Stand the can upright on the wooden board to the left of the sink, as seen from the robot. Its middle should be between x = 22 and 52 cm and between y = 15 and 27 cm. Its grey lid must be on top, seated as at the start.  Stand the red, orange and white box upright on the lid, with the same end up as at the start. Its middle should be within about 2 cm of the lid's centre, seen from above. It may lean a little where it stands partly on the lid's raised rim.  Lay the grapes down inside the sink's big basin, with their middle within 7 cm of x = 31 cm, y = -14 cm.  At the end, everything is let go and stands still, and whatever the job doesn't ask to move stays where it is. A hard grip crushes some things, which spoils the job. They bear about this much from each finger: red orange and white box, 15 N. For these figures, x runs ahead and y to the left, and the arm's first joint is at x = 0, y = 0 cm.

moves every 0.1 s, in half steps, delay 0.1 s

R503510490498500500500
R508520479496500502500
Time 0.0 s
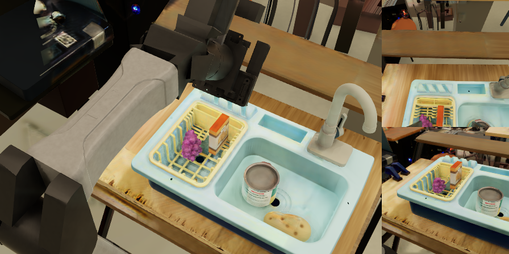C550 R515652403538567564586500449075

R513538463492500505500
R516558450487500509500
R513572443481498512500
R511576443479494514500
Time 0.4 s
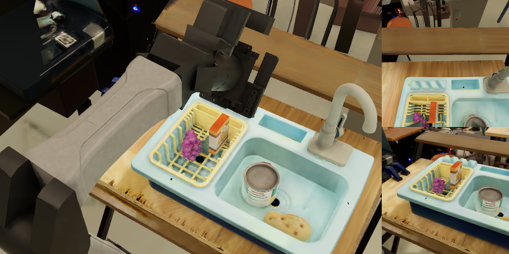C550 R518655398539568562584501446075

R507578439475494516500
R503580438473492518500
R500582436472492521500
R500590436470492523500
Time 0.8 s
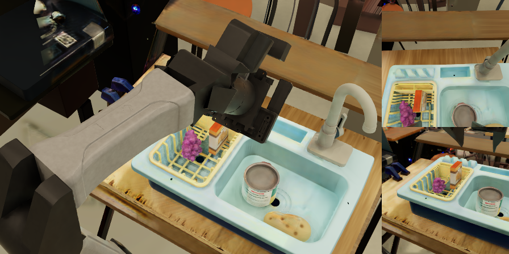C550 R522661391537573557584500445075

R499590438472492523500
R495582444476492520500
R492570453479492518500
R487552467485492513500
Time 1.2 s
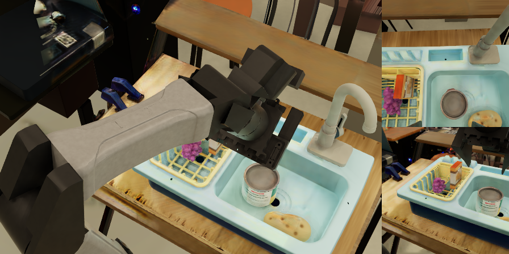C550 R525671382532581549583500445075

R487548471487494513500
R488546473489494513500
R489546471489496513500
R488546475489496513500
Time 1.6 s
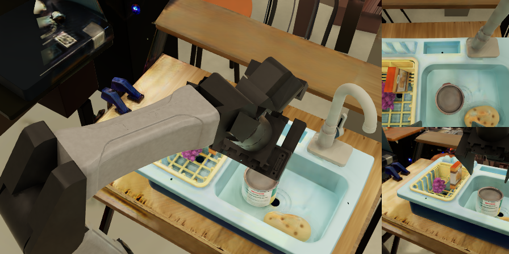C550 R527675378530584546584500446075

R488544477489496513500
R488542479491496511500
R488542477491496511500
R488540479491496511500
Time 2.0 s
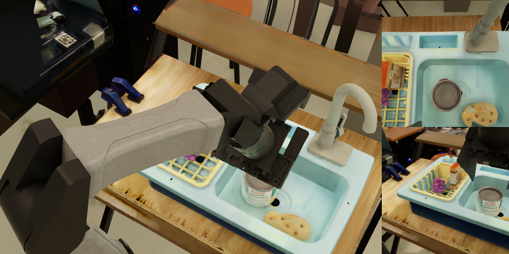C550 R527677376529585544584500446075

R489532485493496511500
R489528491495496508500
R487526491495496508500
R487526493495496508500
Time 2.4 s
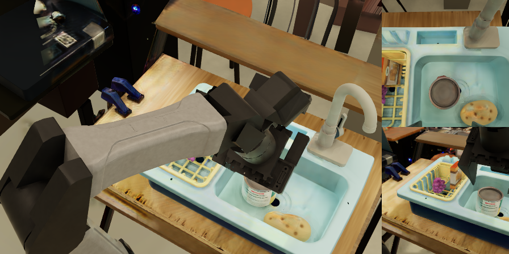C550 R527679375528586543584499446075

R487526493495498508500
R487522493495498508500
R492514495497498506500
R496506496
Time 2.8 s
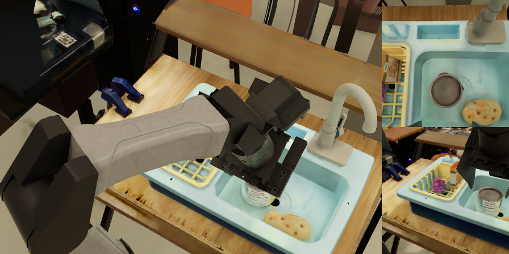C550 R526681374525587542585501447075

R496502496
R496502498
R496502498
hold
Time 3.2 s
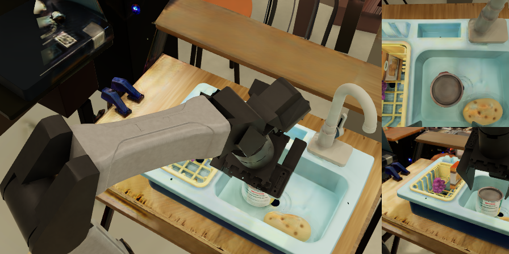C550 R526682374524588541585501448075

hold
hold
hold
R505518512
R512534523
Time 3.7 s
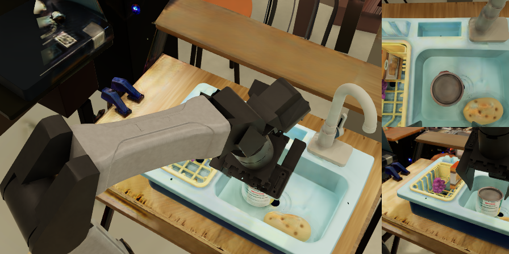C550 R525682374523588541585502448075

R521552534
R528552542504502496500
R531532537505504492500
R535522535507506489500
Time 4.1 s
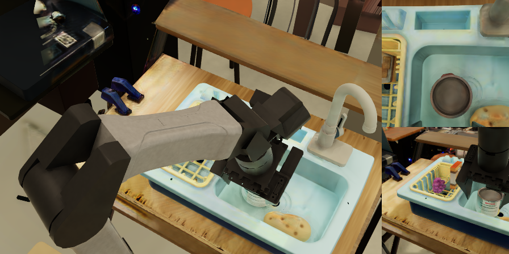C550 R525691376518590539586505449075

R537516533507506487500
R533520531505504490500
R526520526503504492500
R524512522503504492500
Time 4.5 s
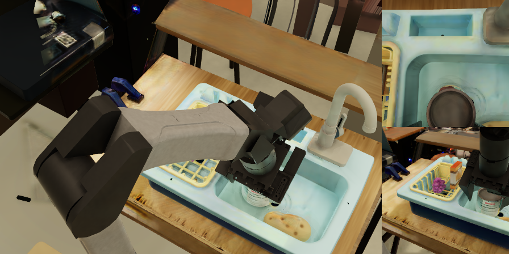C550 R528696380519589541586505449075

R524508518503504490500
R522506518503504492500
R519510516503504492500
R519510516501506494500
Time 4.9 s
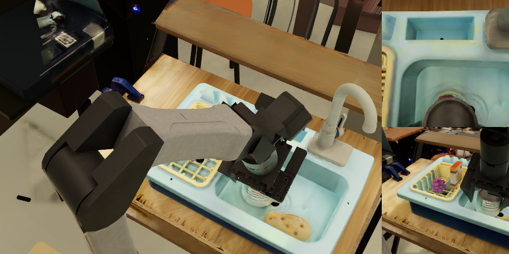C550 R529698382520589541586504449075

R517506515501506494500
R517502515501504494500
R519500512503504492500
R517498513503504492495
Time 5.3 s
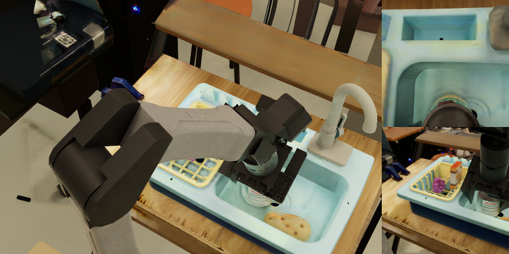C550 R530700383520589541586504449075

R517496511501504492495
R513496509501504494490
R513496507501504494490
R513496507501504494490
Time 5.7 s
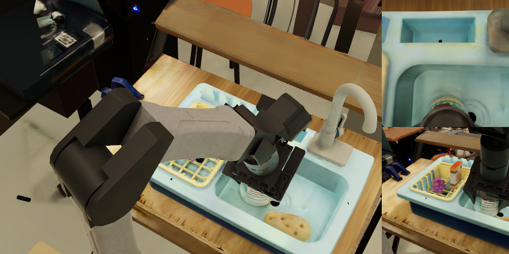C550 R530700383521589541586503449064

R513496507501504494490
R511496507502504496495
R508496505502502496495
R506498503500502498495
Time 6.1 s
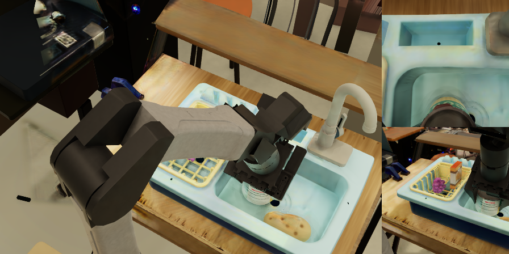C550 R531700384523588541585503448062

R504498502500500498505
hold
R502496502
R502496502
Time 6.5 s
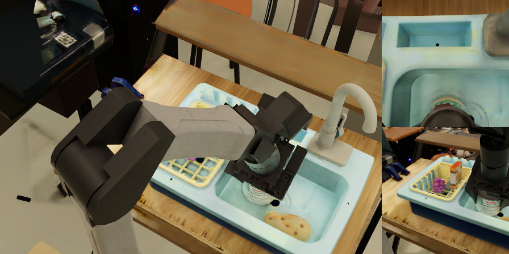C550 R532700384524588541585502447062

hold
R502496502
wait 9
R498484498
R498468498
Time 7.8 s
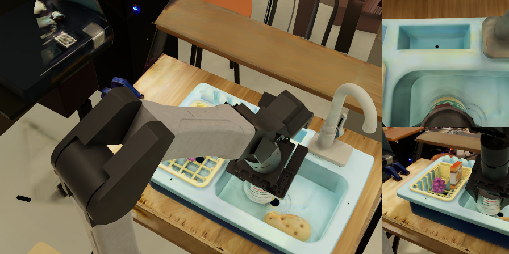C550 R532700384524588541585502447062

R498440498
R496420498
R484408499
R474406500
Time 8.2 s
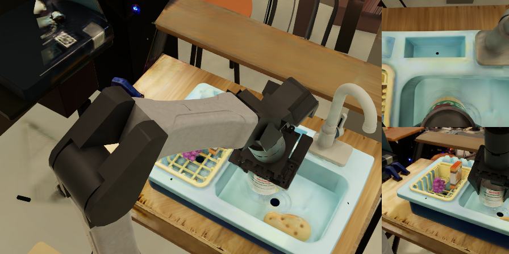C550 R533692386524588542585501447062

R456416504
R444428505497502506500
R430442508497504506500
R425450513497506506500
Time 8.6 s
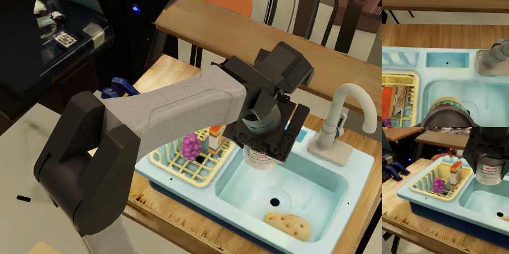C550 R529678390525587543587500450062

R419460517496508504500
R420468521498510504500
R422476523498510502500
R424482523500512502500
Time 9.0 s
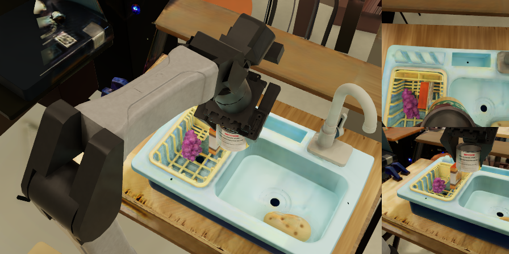C550 R518673395522588542588501452062

R428486524500512500500
R428490526502514500500
R430494528502514500500
R432496530504514500500
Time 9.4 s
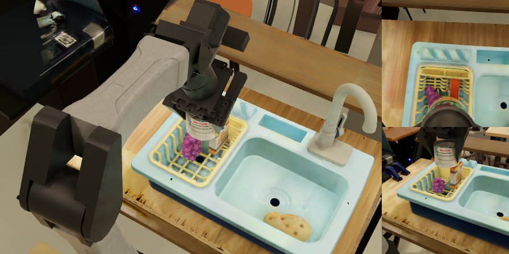C550 R505672400521589541588501452062

R435500532504514500500
R435506534502514500500
R437514538502514500500
R437520538502514500500
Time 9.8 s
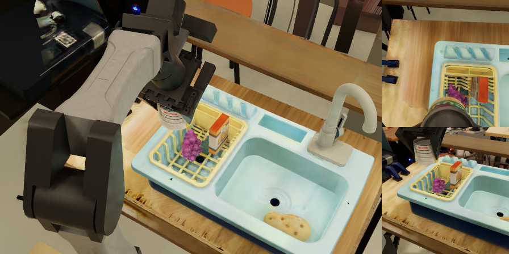C550 R490672407522588541588501452062

R439526537502514500500
R439526541504512500500
R444532545506512499500
R444536547508512499500
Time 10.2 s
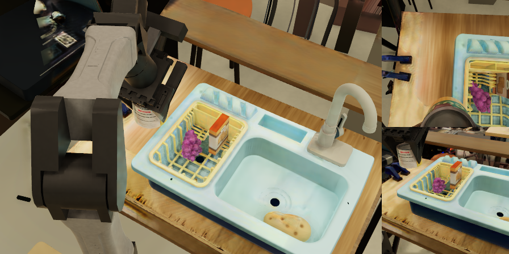C550 R478677412522590539588499452062

R448544547508512499500
R452550544508512499500
R459562540508510499500
R465572533506510499500
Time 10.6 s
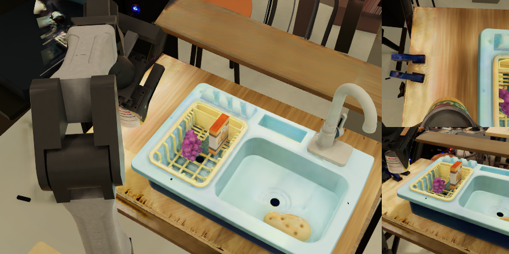C550 R470683417523589539587499451062

R476578522506510499500
R485576513504508500500
R493566511504508500500
R499542510506506499500
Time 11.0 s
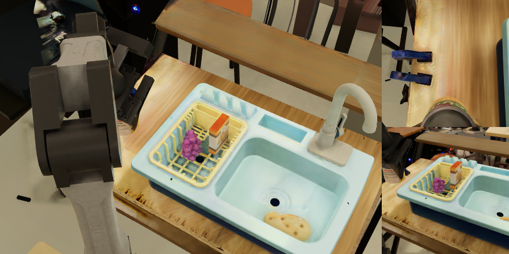C550 R464694420524589539586499450062

R501536510506506499500
R502534504504504500500
R502538500
R502540496
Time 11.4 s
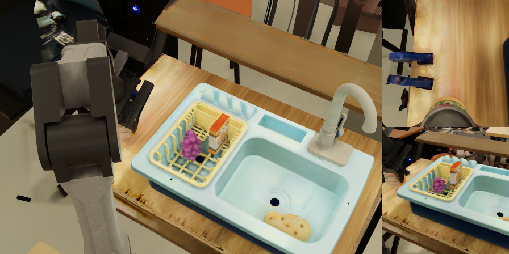C550 R463698422524588541586500449062

R501538494
R501534494
R503532494
R503532494
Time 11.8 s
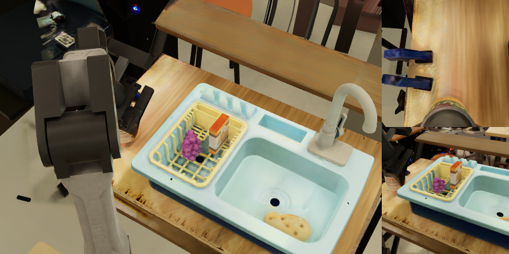C550 R463703422524588541586500449062

R503528494
R503522494
R503518492
R503516492
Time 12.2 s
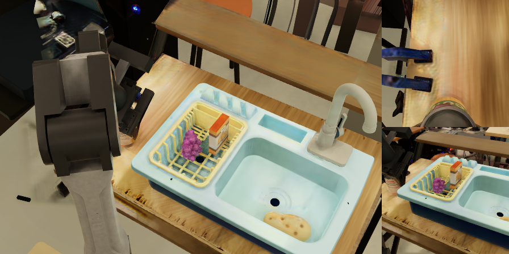C550 R463705423524588541586501449062

R503516490
R503516490
R503514490
R501508494
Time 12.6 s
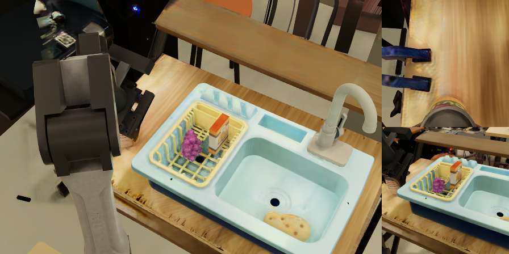C550 R463706422524588541585500448062

hold
hold
hold
R500500500500500500514
R500500500500500500513
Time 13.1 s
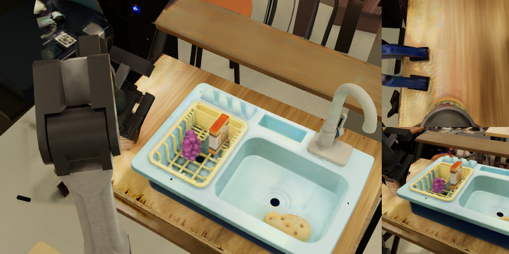C550 R464706422525588540585500447064

R500500500500500500509
hold
hold
hold
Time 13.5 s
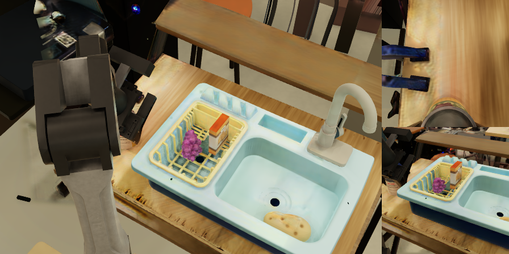C550 R464706422525588541585500447074

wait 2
R500484498
R500466498
R502440498
R500410504
R510390505504500502495
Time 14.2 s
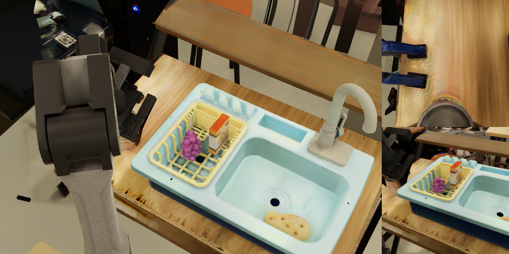C550 R464705420526589538585498447074

R520382500504500504495
R541398482498502504490
R558416469492500505490
R569432460489498507490
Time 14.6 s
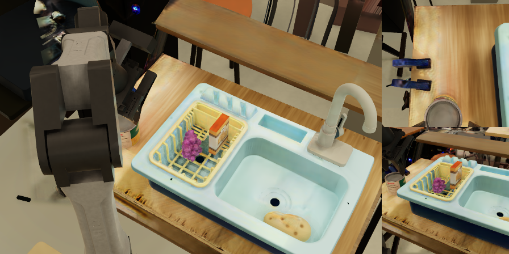C550 R467690422526588540584500445059

R569440458489496507493
R569444460491494509490
R567446462493492509500
R567450464495492508500
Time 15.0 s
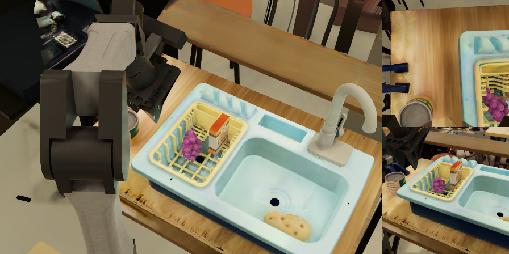C550 R478685417525591533582498442045

R567452466495492508500
R567454466497490510500
R569454468497490510500
R542460478501490508500
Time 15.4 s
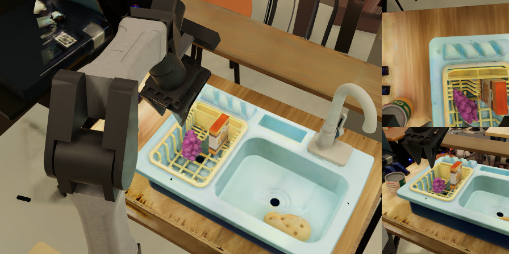C550 R493681411522593528581498441045

R536462481501488506500
R533466483501488506500
R537466483501490506500
R531470487502494504500
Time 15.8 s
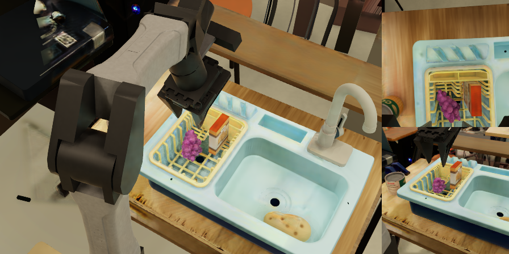C550 R499679408520594526582499442045

R523476490502494504500
R517480490500492504500
R517478492502492504500
R520478494502494504500
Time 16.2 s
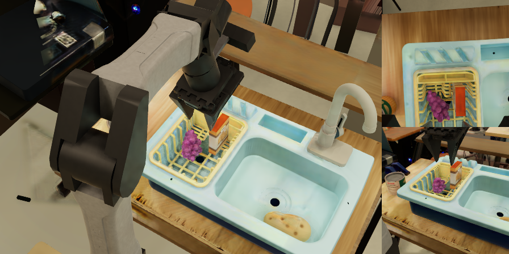C550 R504677405519595526581499442045

R520482496502494504500
R516482497502494504500
R516484499500494502500
R516484497
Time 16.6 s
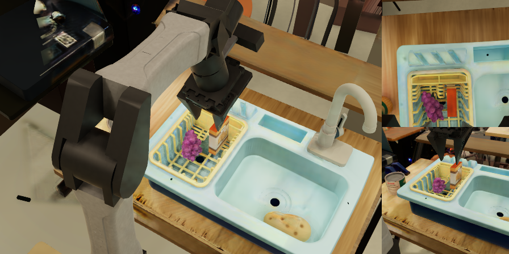C550 R508676404519595526582500442045

R510484499
R506486499
R502486502
R502486504
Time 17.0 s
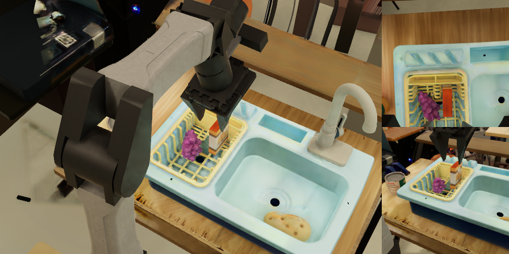C550 R509676403519595525582499443045

R502486504
R502486504
R502488504
R500494500
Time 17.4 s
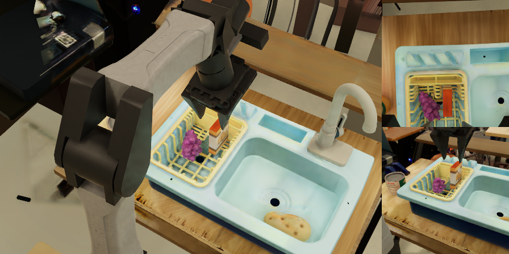C550 R510674404518595526583500444045

hold
hold
hold
hold
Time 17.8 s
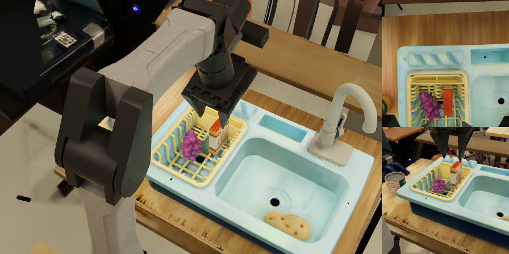C550 R510674404517595526583500444045

hold
R511508513
R522518524
R527536530
R525550530
R516536523
R509540515506500499493
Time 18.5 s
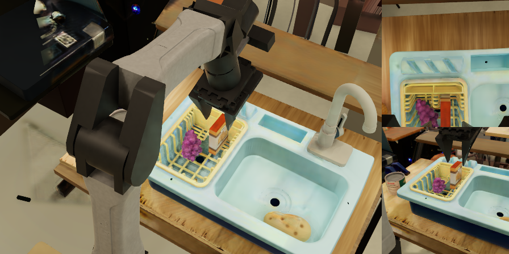C550 R513679407517596525583500444045

R505542510504500500494
R503546506
R503540506
R503534508504500498489
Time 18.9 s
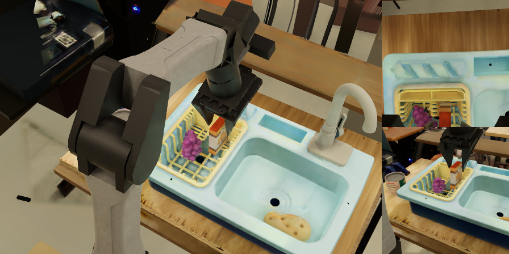C550 R513684407516595525583501444040

R503530508504500498491
R503530506
R500528504
R500524504
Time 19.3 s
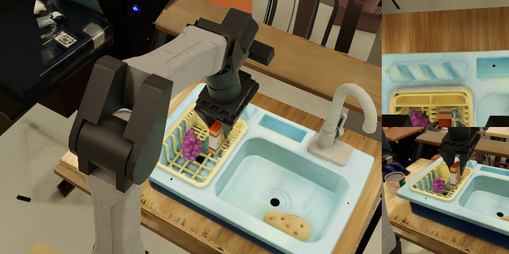C550 R513688407517595526583501444030

R500512504
R500502504
R500502502500500500479
R500502502500500500479
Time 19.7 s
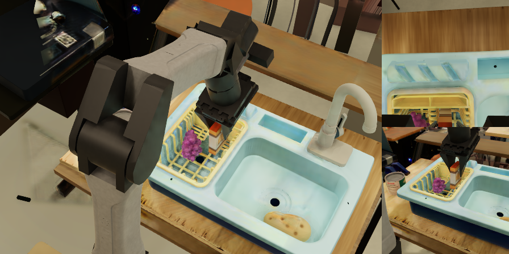C550 R514689408517595526583501444023

R500502504500500500491
hold
hold
hold
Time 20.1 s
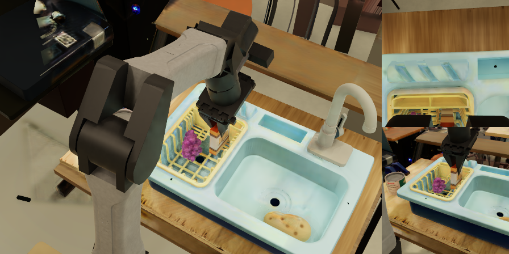C550 R513689408517595526583501444009

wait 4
R500484498
R499468494
R499442488
R498420482
R482418481500494500500
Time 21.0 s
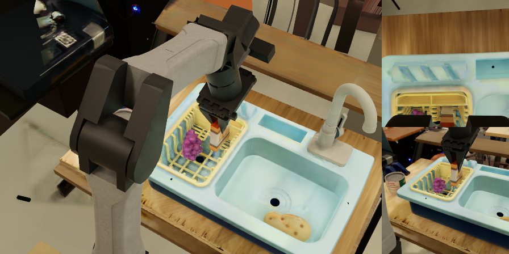C550 R514685408517595526583501444009

R466420481498490500500
R437438487496482500500
R415450493494476503500
R404466500492470503500
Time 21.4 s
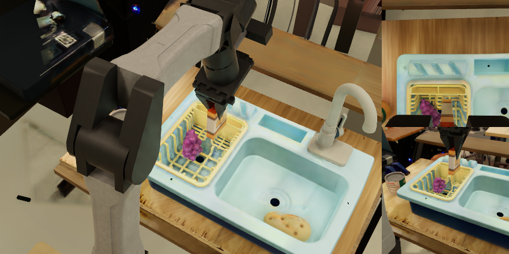C550 R512676408516595527584501446009

R406474502492470503500
R412480506494470501500
R414484507494468501500
R415490511494466501500
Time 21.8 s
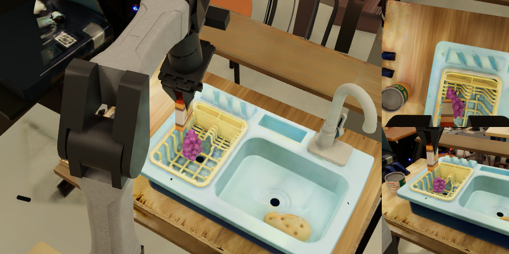C550 R494674412509596525593500464009

R417496513492466501500
R419504515490466503500
R421508513490468503500
R446504505492478503500
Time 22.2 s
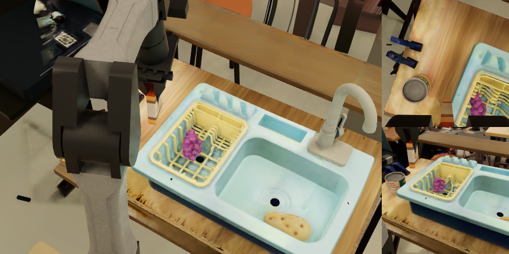C550 R481674417504597524598500482009

R454502502494482501500
R460500501496486500500
R460500503496486500500
R462502503496488500500
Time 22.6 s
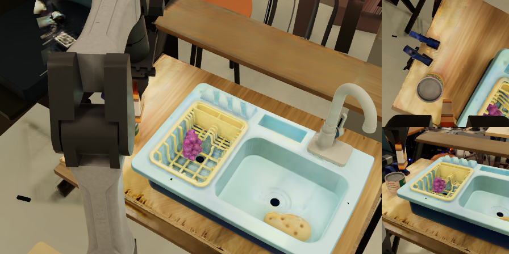C550 R473675419501598522600501491009

R474500498496492500500
R482502496496494500500
R486502495
R484504497498496500500
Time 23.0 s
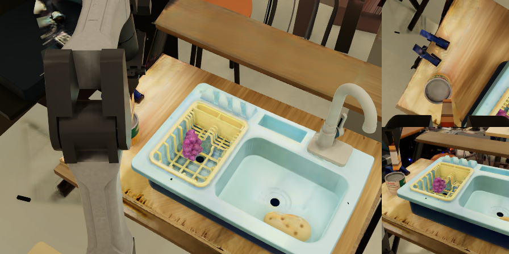C550 R469676420500598520600501496009

R480506500498494500500
R480506500
R482506502500496502500
R486504501
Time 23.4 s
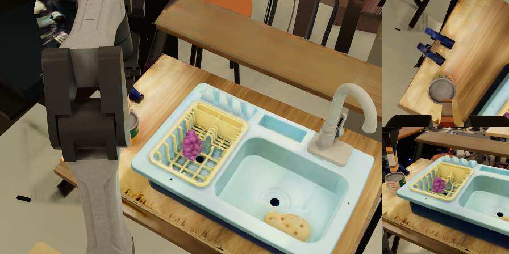C550 R466678420500598519600500498009

R490502501
R494502501
R494502499
R494502499
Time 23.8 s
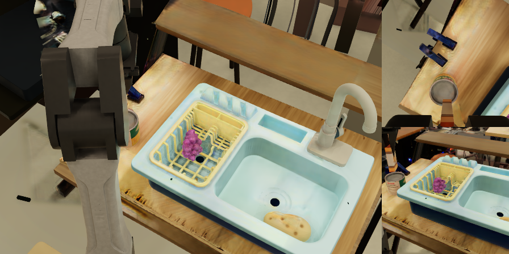C550 R465678421499598519600501499009

R494502497
R496502496
R498502496
R500502496
R500500496
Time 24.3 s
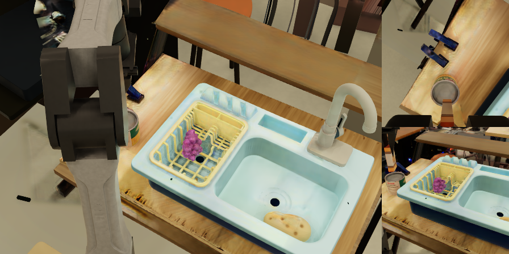C550 R465678421499598520600501500009

hold
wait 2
R499514506
R495526514
R495526516
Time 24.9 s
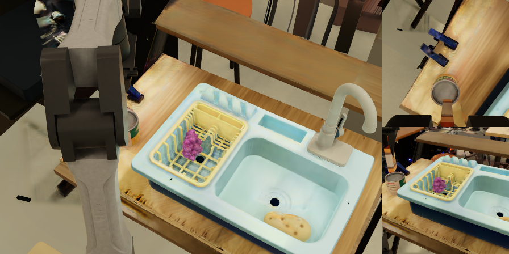C550 R464679421499598519600501499009

R494530521
R496530520
R498526518
R497526516
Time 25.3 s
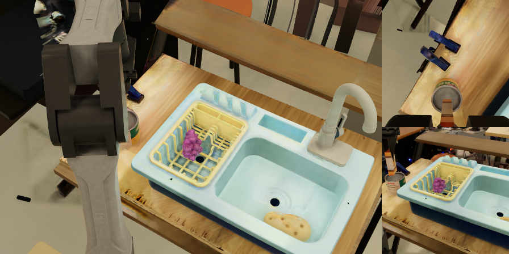C550 R464682423499598519600501500009

R499524512
R499524512
R499520510
R499520512
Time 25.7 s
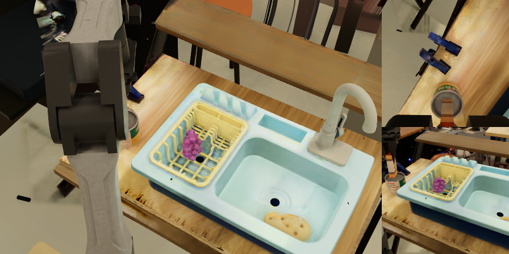C550 R463685424499598520600502499009

R499522510
R499518508
R501516506
R501510506
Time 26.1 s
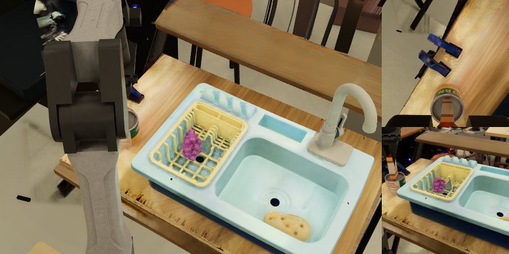C550 R463687425499598520600502499009

R500508504
R500508504
R500508504
R500508502
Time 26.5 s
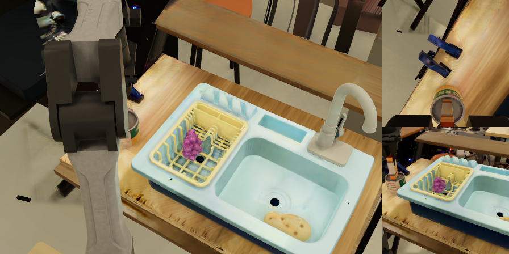C550 R463687425499598520600502499009

R500504502
hold
hold
R500500502500498498540
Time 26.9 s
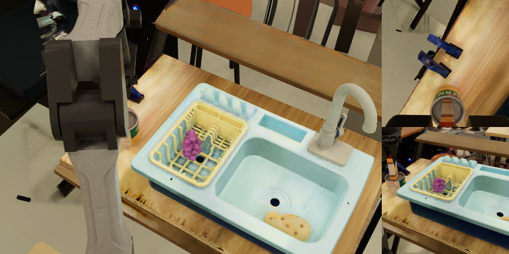C550 R463688425499598519600502499009

R500500502500498498540
R500500502500498498540
R502496502500500500522
R502494502502500500508
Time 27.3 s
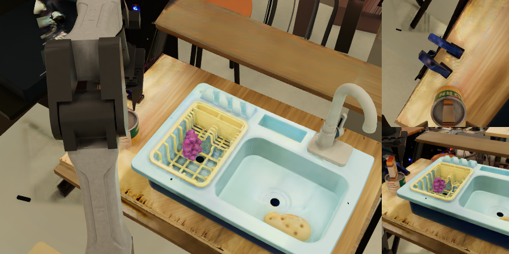C550 R463689425499598519600502500060

R502494502
R502494502
R502496502
R502478502
R502460502
R504438498
R509426491
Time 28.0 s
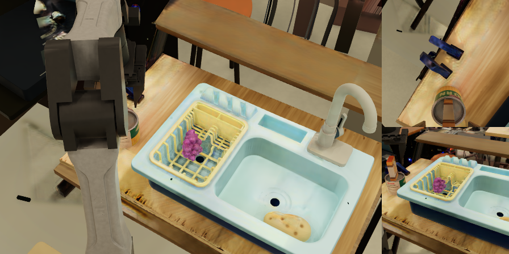C550 R463687426498598519600502500064

R529438469502500500500
R546452450504500500500
R566468432506500499500
R574476429512500499500
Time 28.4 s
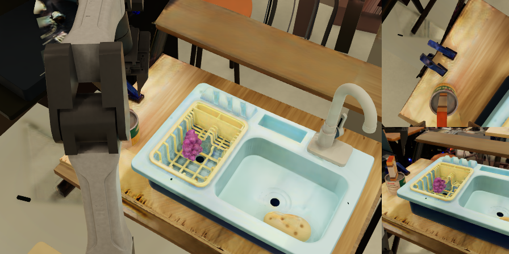C550 R467678424499597523600501499064

R571486440518498500500
R568494450522496500500
R565500458524494500500
R565502460526494500500
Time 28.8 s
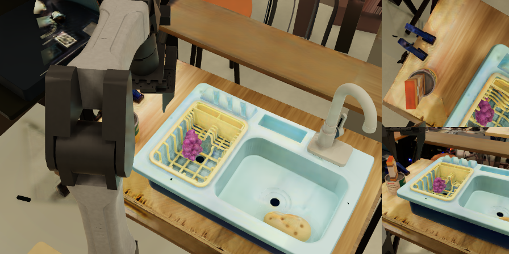C550 R478677414500596527600501496064

R565502462526494500500
R563504464526492500500
R542500480522492500500
R533502483518490500500
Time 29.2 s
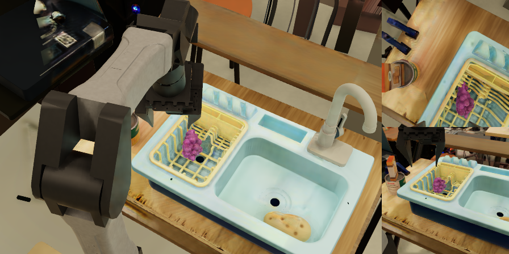C550 R490678405501593536600501494064

R527504486516490499500
R526506480514492501500
R526504480512494499500
R521504486510494499500
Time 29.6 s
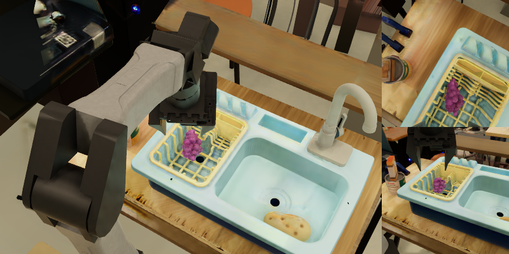C550 R496680402500591542600502496064

R511506489510494499500
R507510489508494501500
R507510489508496501500
R507508491508496499500
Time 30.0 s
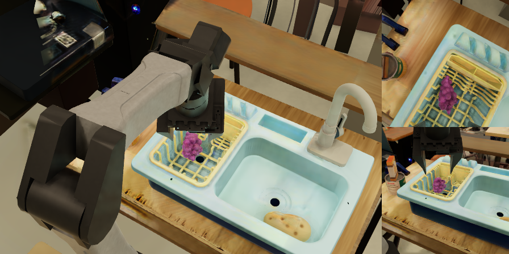C550 R499681400500590544600502496064

R507506491508496499500
R505504492506496499500
R503500494506496499500
R500498496
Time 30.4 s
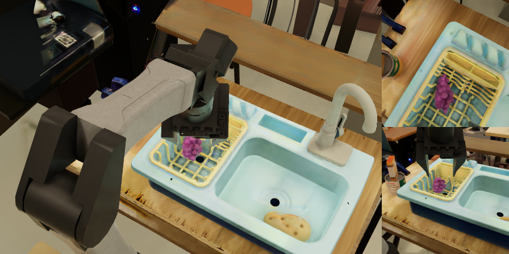C550 R501683398500589546600502497064

R496498496
R495498494
R495498494
R495500494
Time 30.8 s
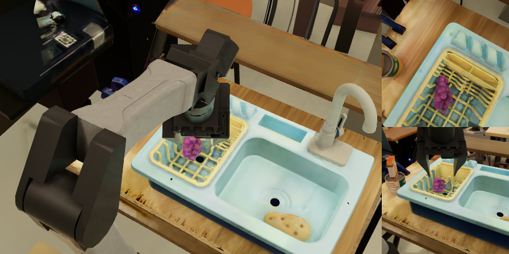C550 R501683399500588547600502498064

R496498496
R498500498
hold
hold
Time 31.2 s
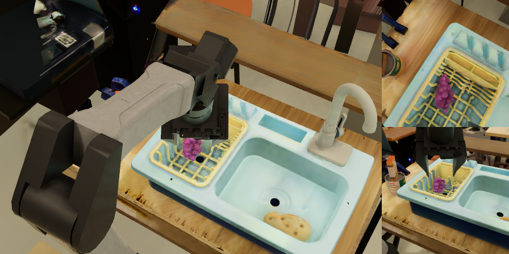C550 R501682398499588548600502498064

hold
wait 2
R500506518
R499510538500502500500
R500530550
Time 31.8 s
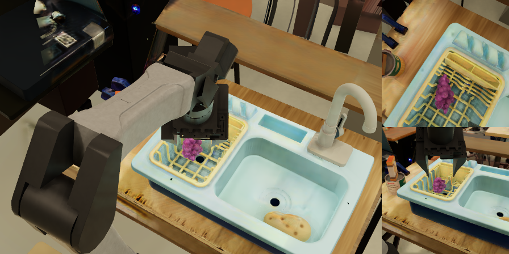C550 R501683399499588548600502499064

R503546552498506500500
R508534541500508498500
R508534527502508496500
R507538513500506498500
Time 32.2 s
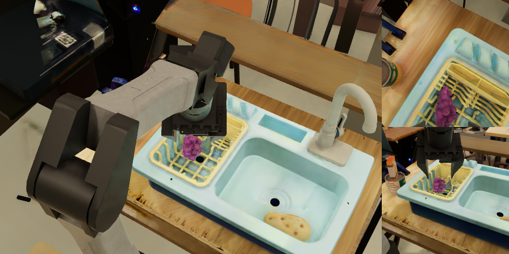C550 R500687404498588548600503499064

R505546506496506498500
R502544504496504500500
R502538504496504500500
R500530504
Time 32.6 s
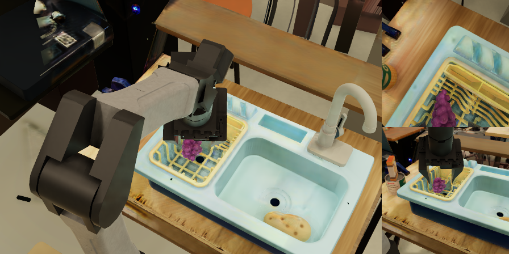C550 R501693405499587549600502498064

R503526506
R500530504
R500532502494504501500
R500534500494504501500
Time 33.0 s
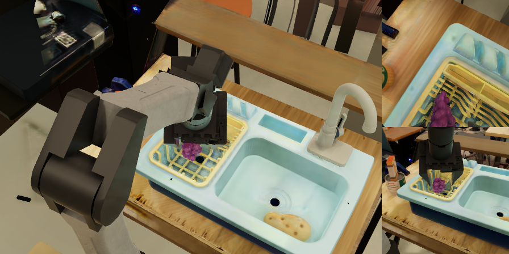C550 R501695406500587550600502498064

R500526502494504501495
R500520502496504500495
R500514502496504500490
R500512500496504500490
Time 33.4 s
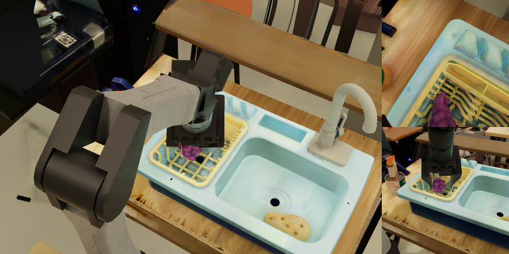C550 R501697406500587550600502498056

R498514498494504501495
R498514498494504501490
R498512496494502501490
R500508496496502500490
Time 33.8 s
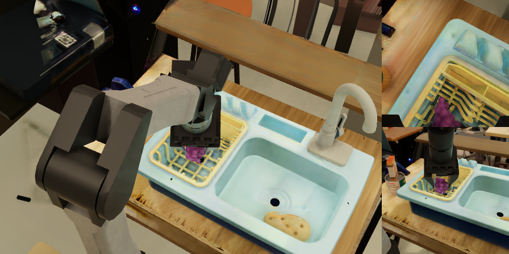C550 R501698406500587549600502497038

R500506496496502500490
R498504498498500500490
R498504498498500500490
R498504498498500500490
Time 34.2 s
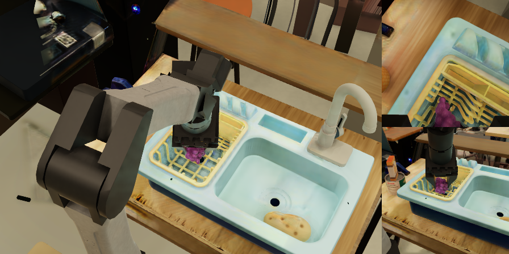C550 R501698406500587549600502496032

R500504498498500500495
R500504498498500500495
R500504498498500500495
R500504498498500500505
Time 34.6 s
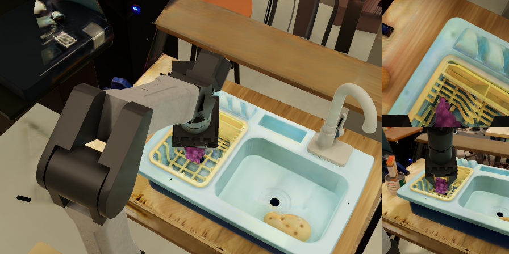C550 R501698406501587548600502496032

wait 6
R500486498
R500470498
R502444496
R504418498
R521406492
R537404483506498497500
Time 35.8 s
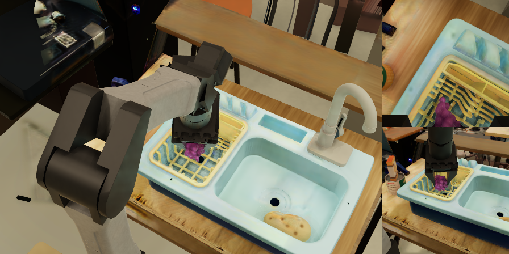C550 R501694406499589545600503496032

R553420465506498497500
R562434454506496499500
R562450452506494499500
R560456457508490499500
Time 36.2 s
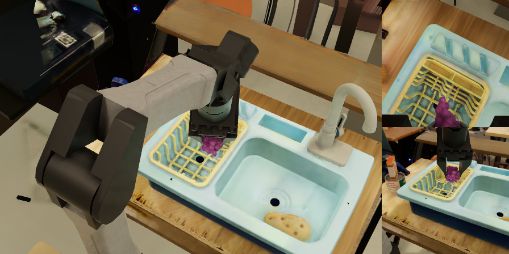C550 R510686400502589545600502492032

R563464462508488497500
R565472464510488497500
R567484466508488497500
R567494466508488497500
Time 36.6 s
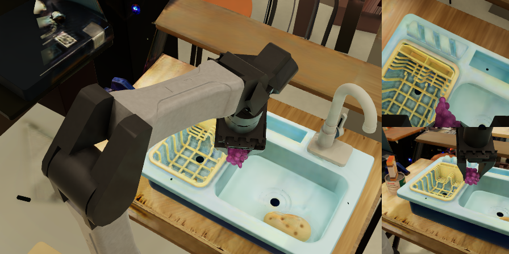C550 R521684392502589545600503491032

R564506470508488497500
R562514476510488495500
R551524486510488495500
R542526496511488493500
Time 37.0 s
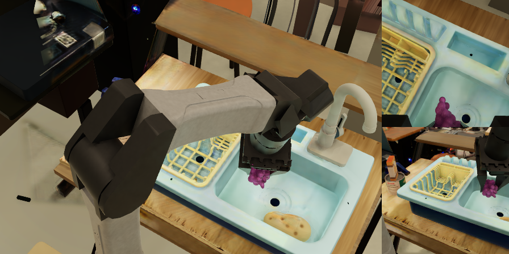C550 R531689385499590543599505491032

R532526503513490491500
R521514508511492493500
R517510511511494493500
R517508513511494493500
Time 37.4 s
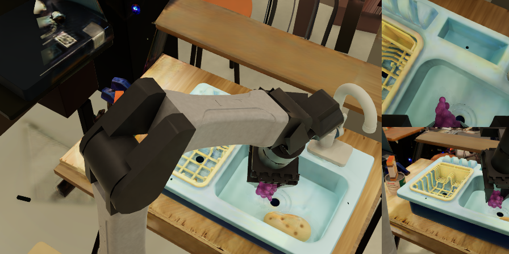C550 R533695383498590544600505494032

R515510511511494493500
R513510509510496495500
R513508509509496493500
R513504509509498493500
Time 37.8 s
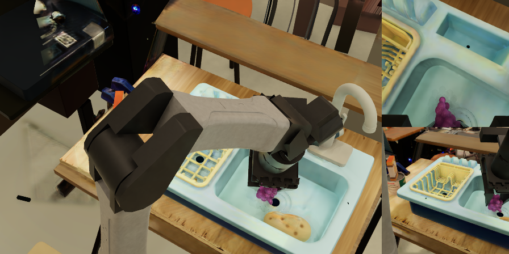C550 R534699383498589545600505495032

R513506509509498493500
R513504509508498495500
R513500509508498495500
R513494509508498495500
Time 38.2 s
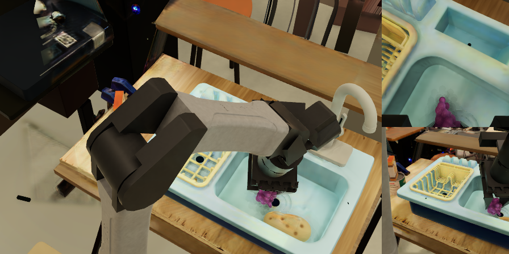C550 R534701383498589545600505495032

R513492509508498495500
R511492507508498495500
R511492507508498495500
R511492507508498495500
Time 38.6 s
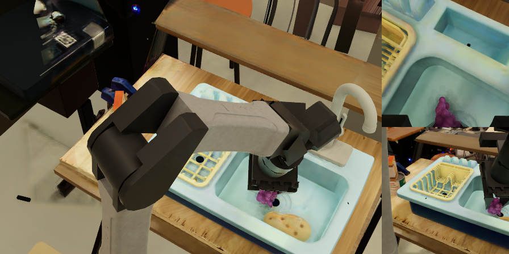C550 R534702384499589545600504495032

R508492505508498495500
R504492504506498497500
R500494504
R500492502
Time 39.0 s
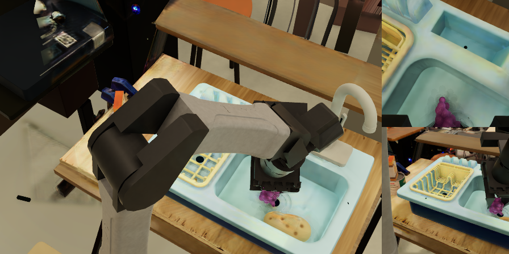C550 R535701384499588548600503496032

R500492502
R500494500
R500494500
R500494500
R502494500
R502494500
R500496500
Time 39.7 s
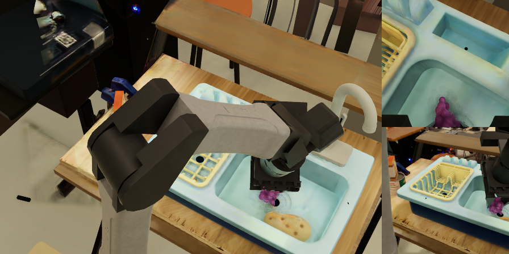C550 R535701385499588548600503496032

hold
hold
hold
hold
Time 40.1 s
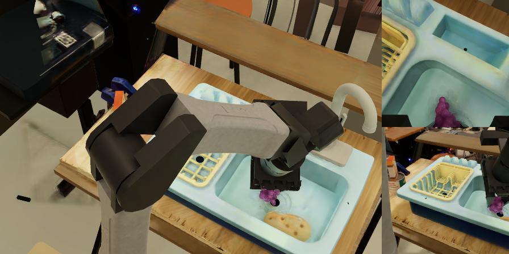C550 R536701385500587549600502496032

hold
R500500500498500500525
R500500500498500500525
R500500500498500500516
hold
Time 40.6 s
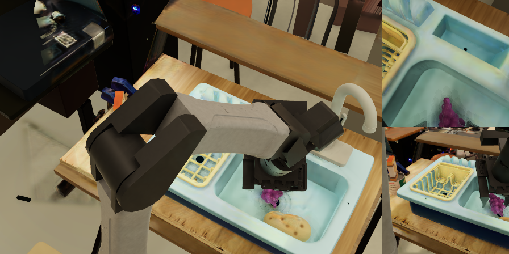C550 R536701385500587549600502496060

hold
hold
hold
R504486498
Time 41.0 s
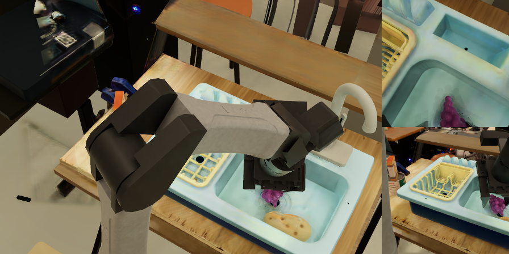C550 R535701384499587548600503496056

R504474500
R504452500
R504436502
R500424498502500496500
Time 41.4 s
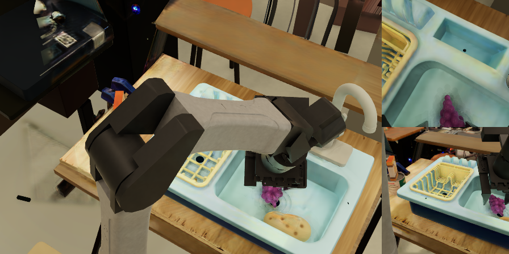C550 R536697385499588548600503496056

R496422496504500496500
R489426491
R485428489502500498500
R483434489
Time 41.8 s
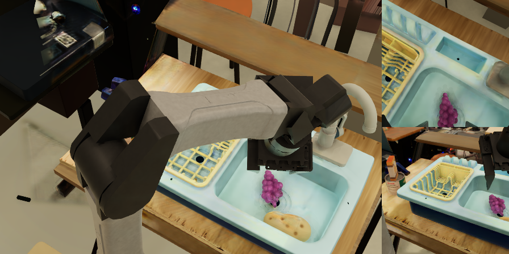C550 R536686385502587550600500496056

R481440488502500500500
R485462489
R489482493
R494496495
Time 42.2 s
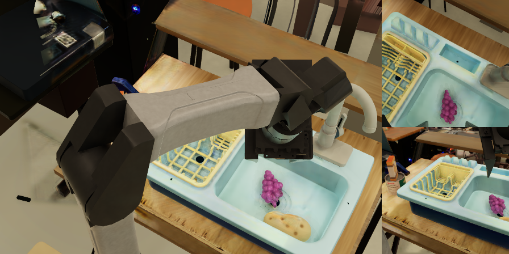C550 R535676384504586551600498496056

R498498498
hold
hold
R502496502
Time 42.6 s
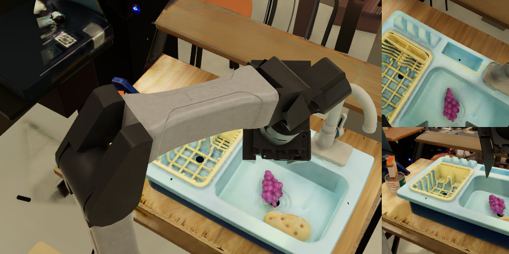C550 R534676383503586550600499496056

R502498502
hold
hold
hold
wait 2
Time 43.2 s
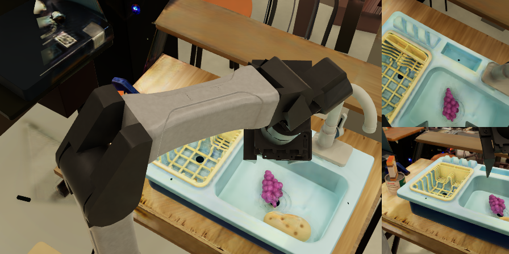C550 R534676383503586551600499496056

hold
hold
hold
hold
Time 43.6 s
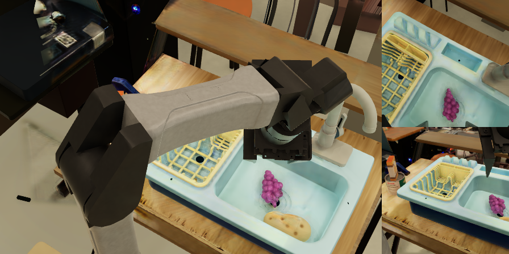C550 R534675383503586551600499496056

hold
hold
hold
hold
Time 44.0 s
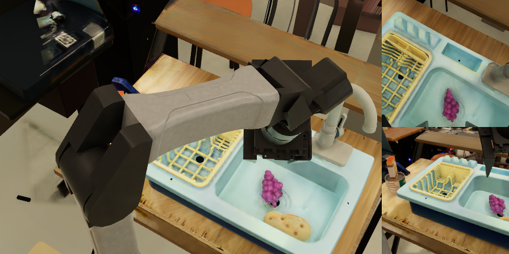C550 R534675383503586551600499496056

hold
hold
hold
hold
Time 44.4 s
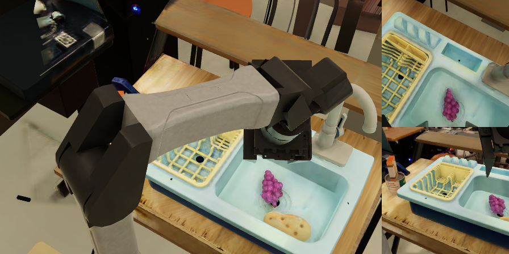C550 R534675383503586551600499496056

done
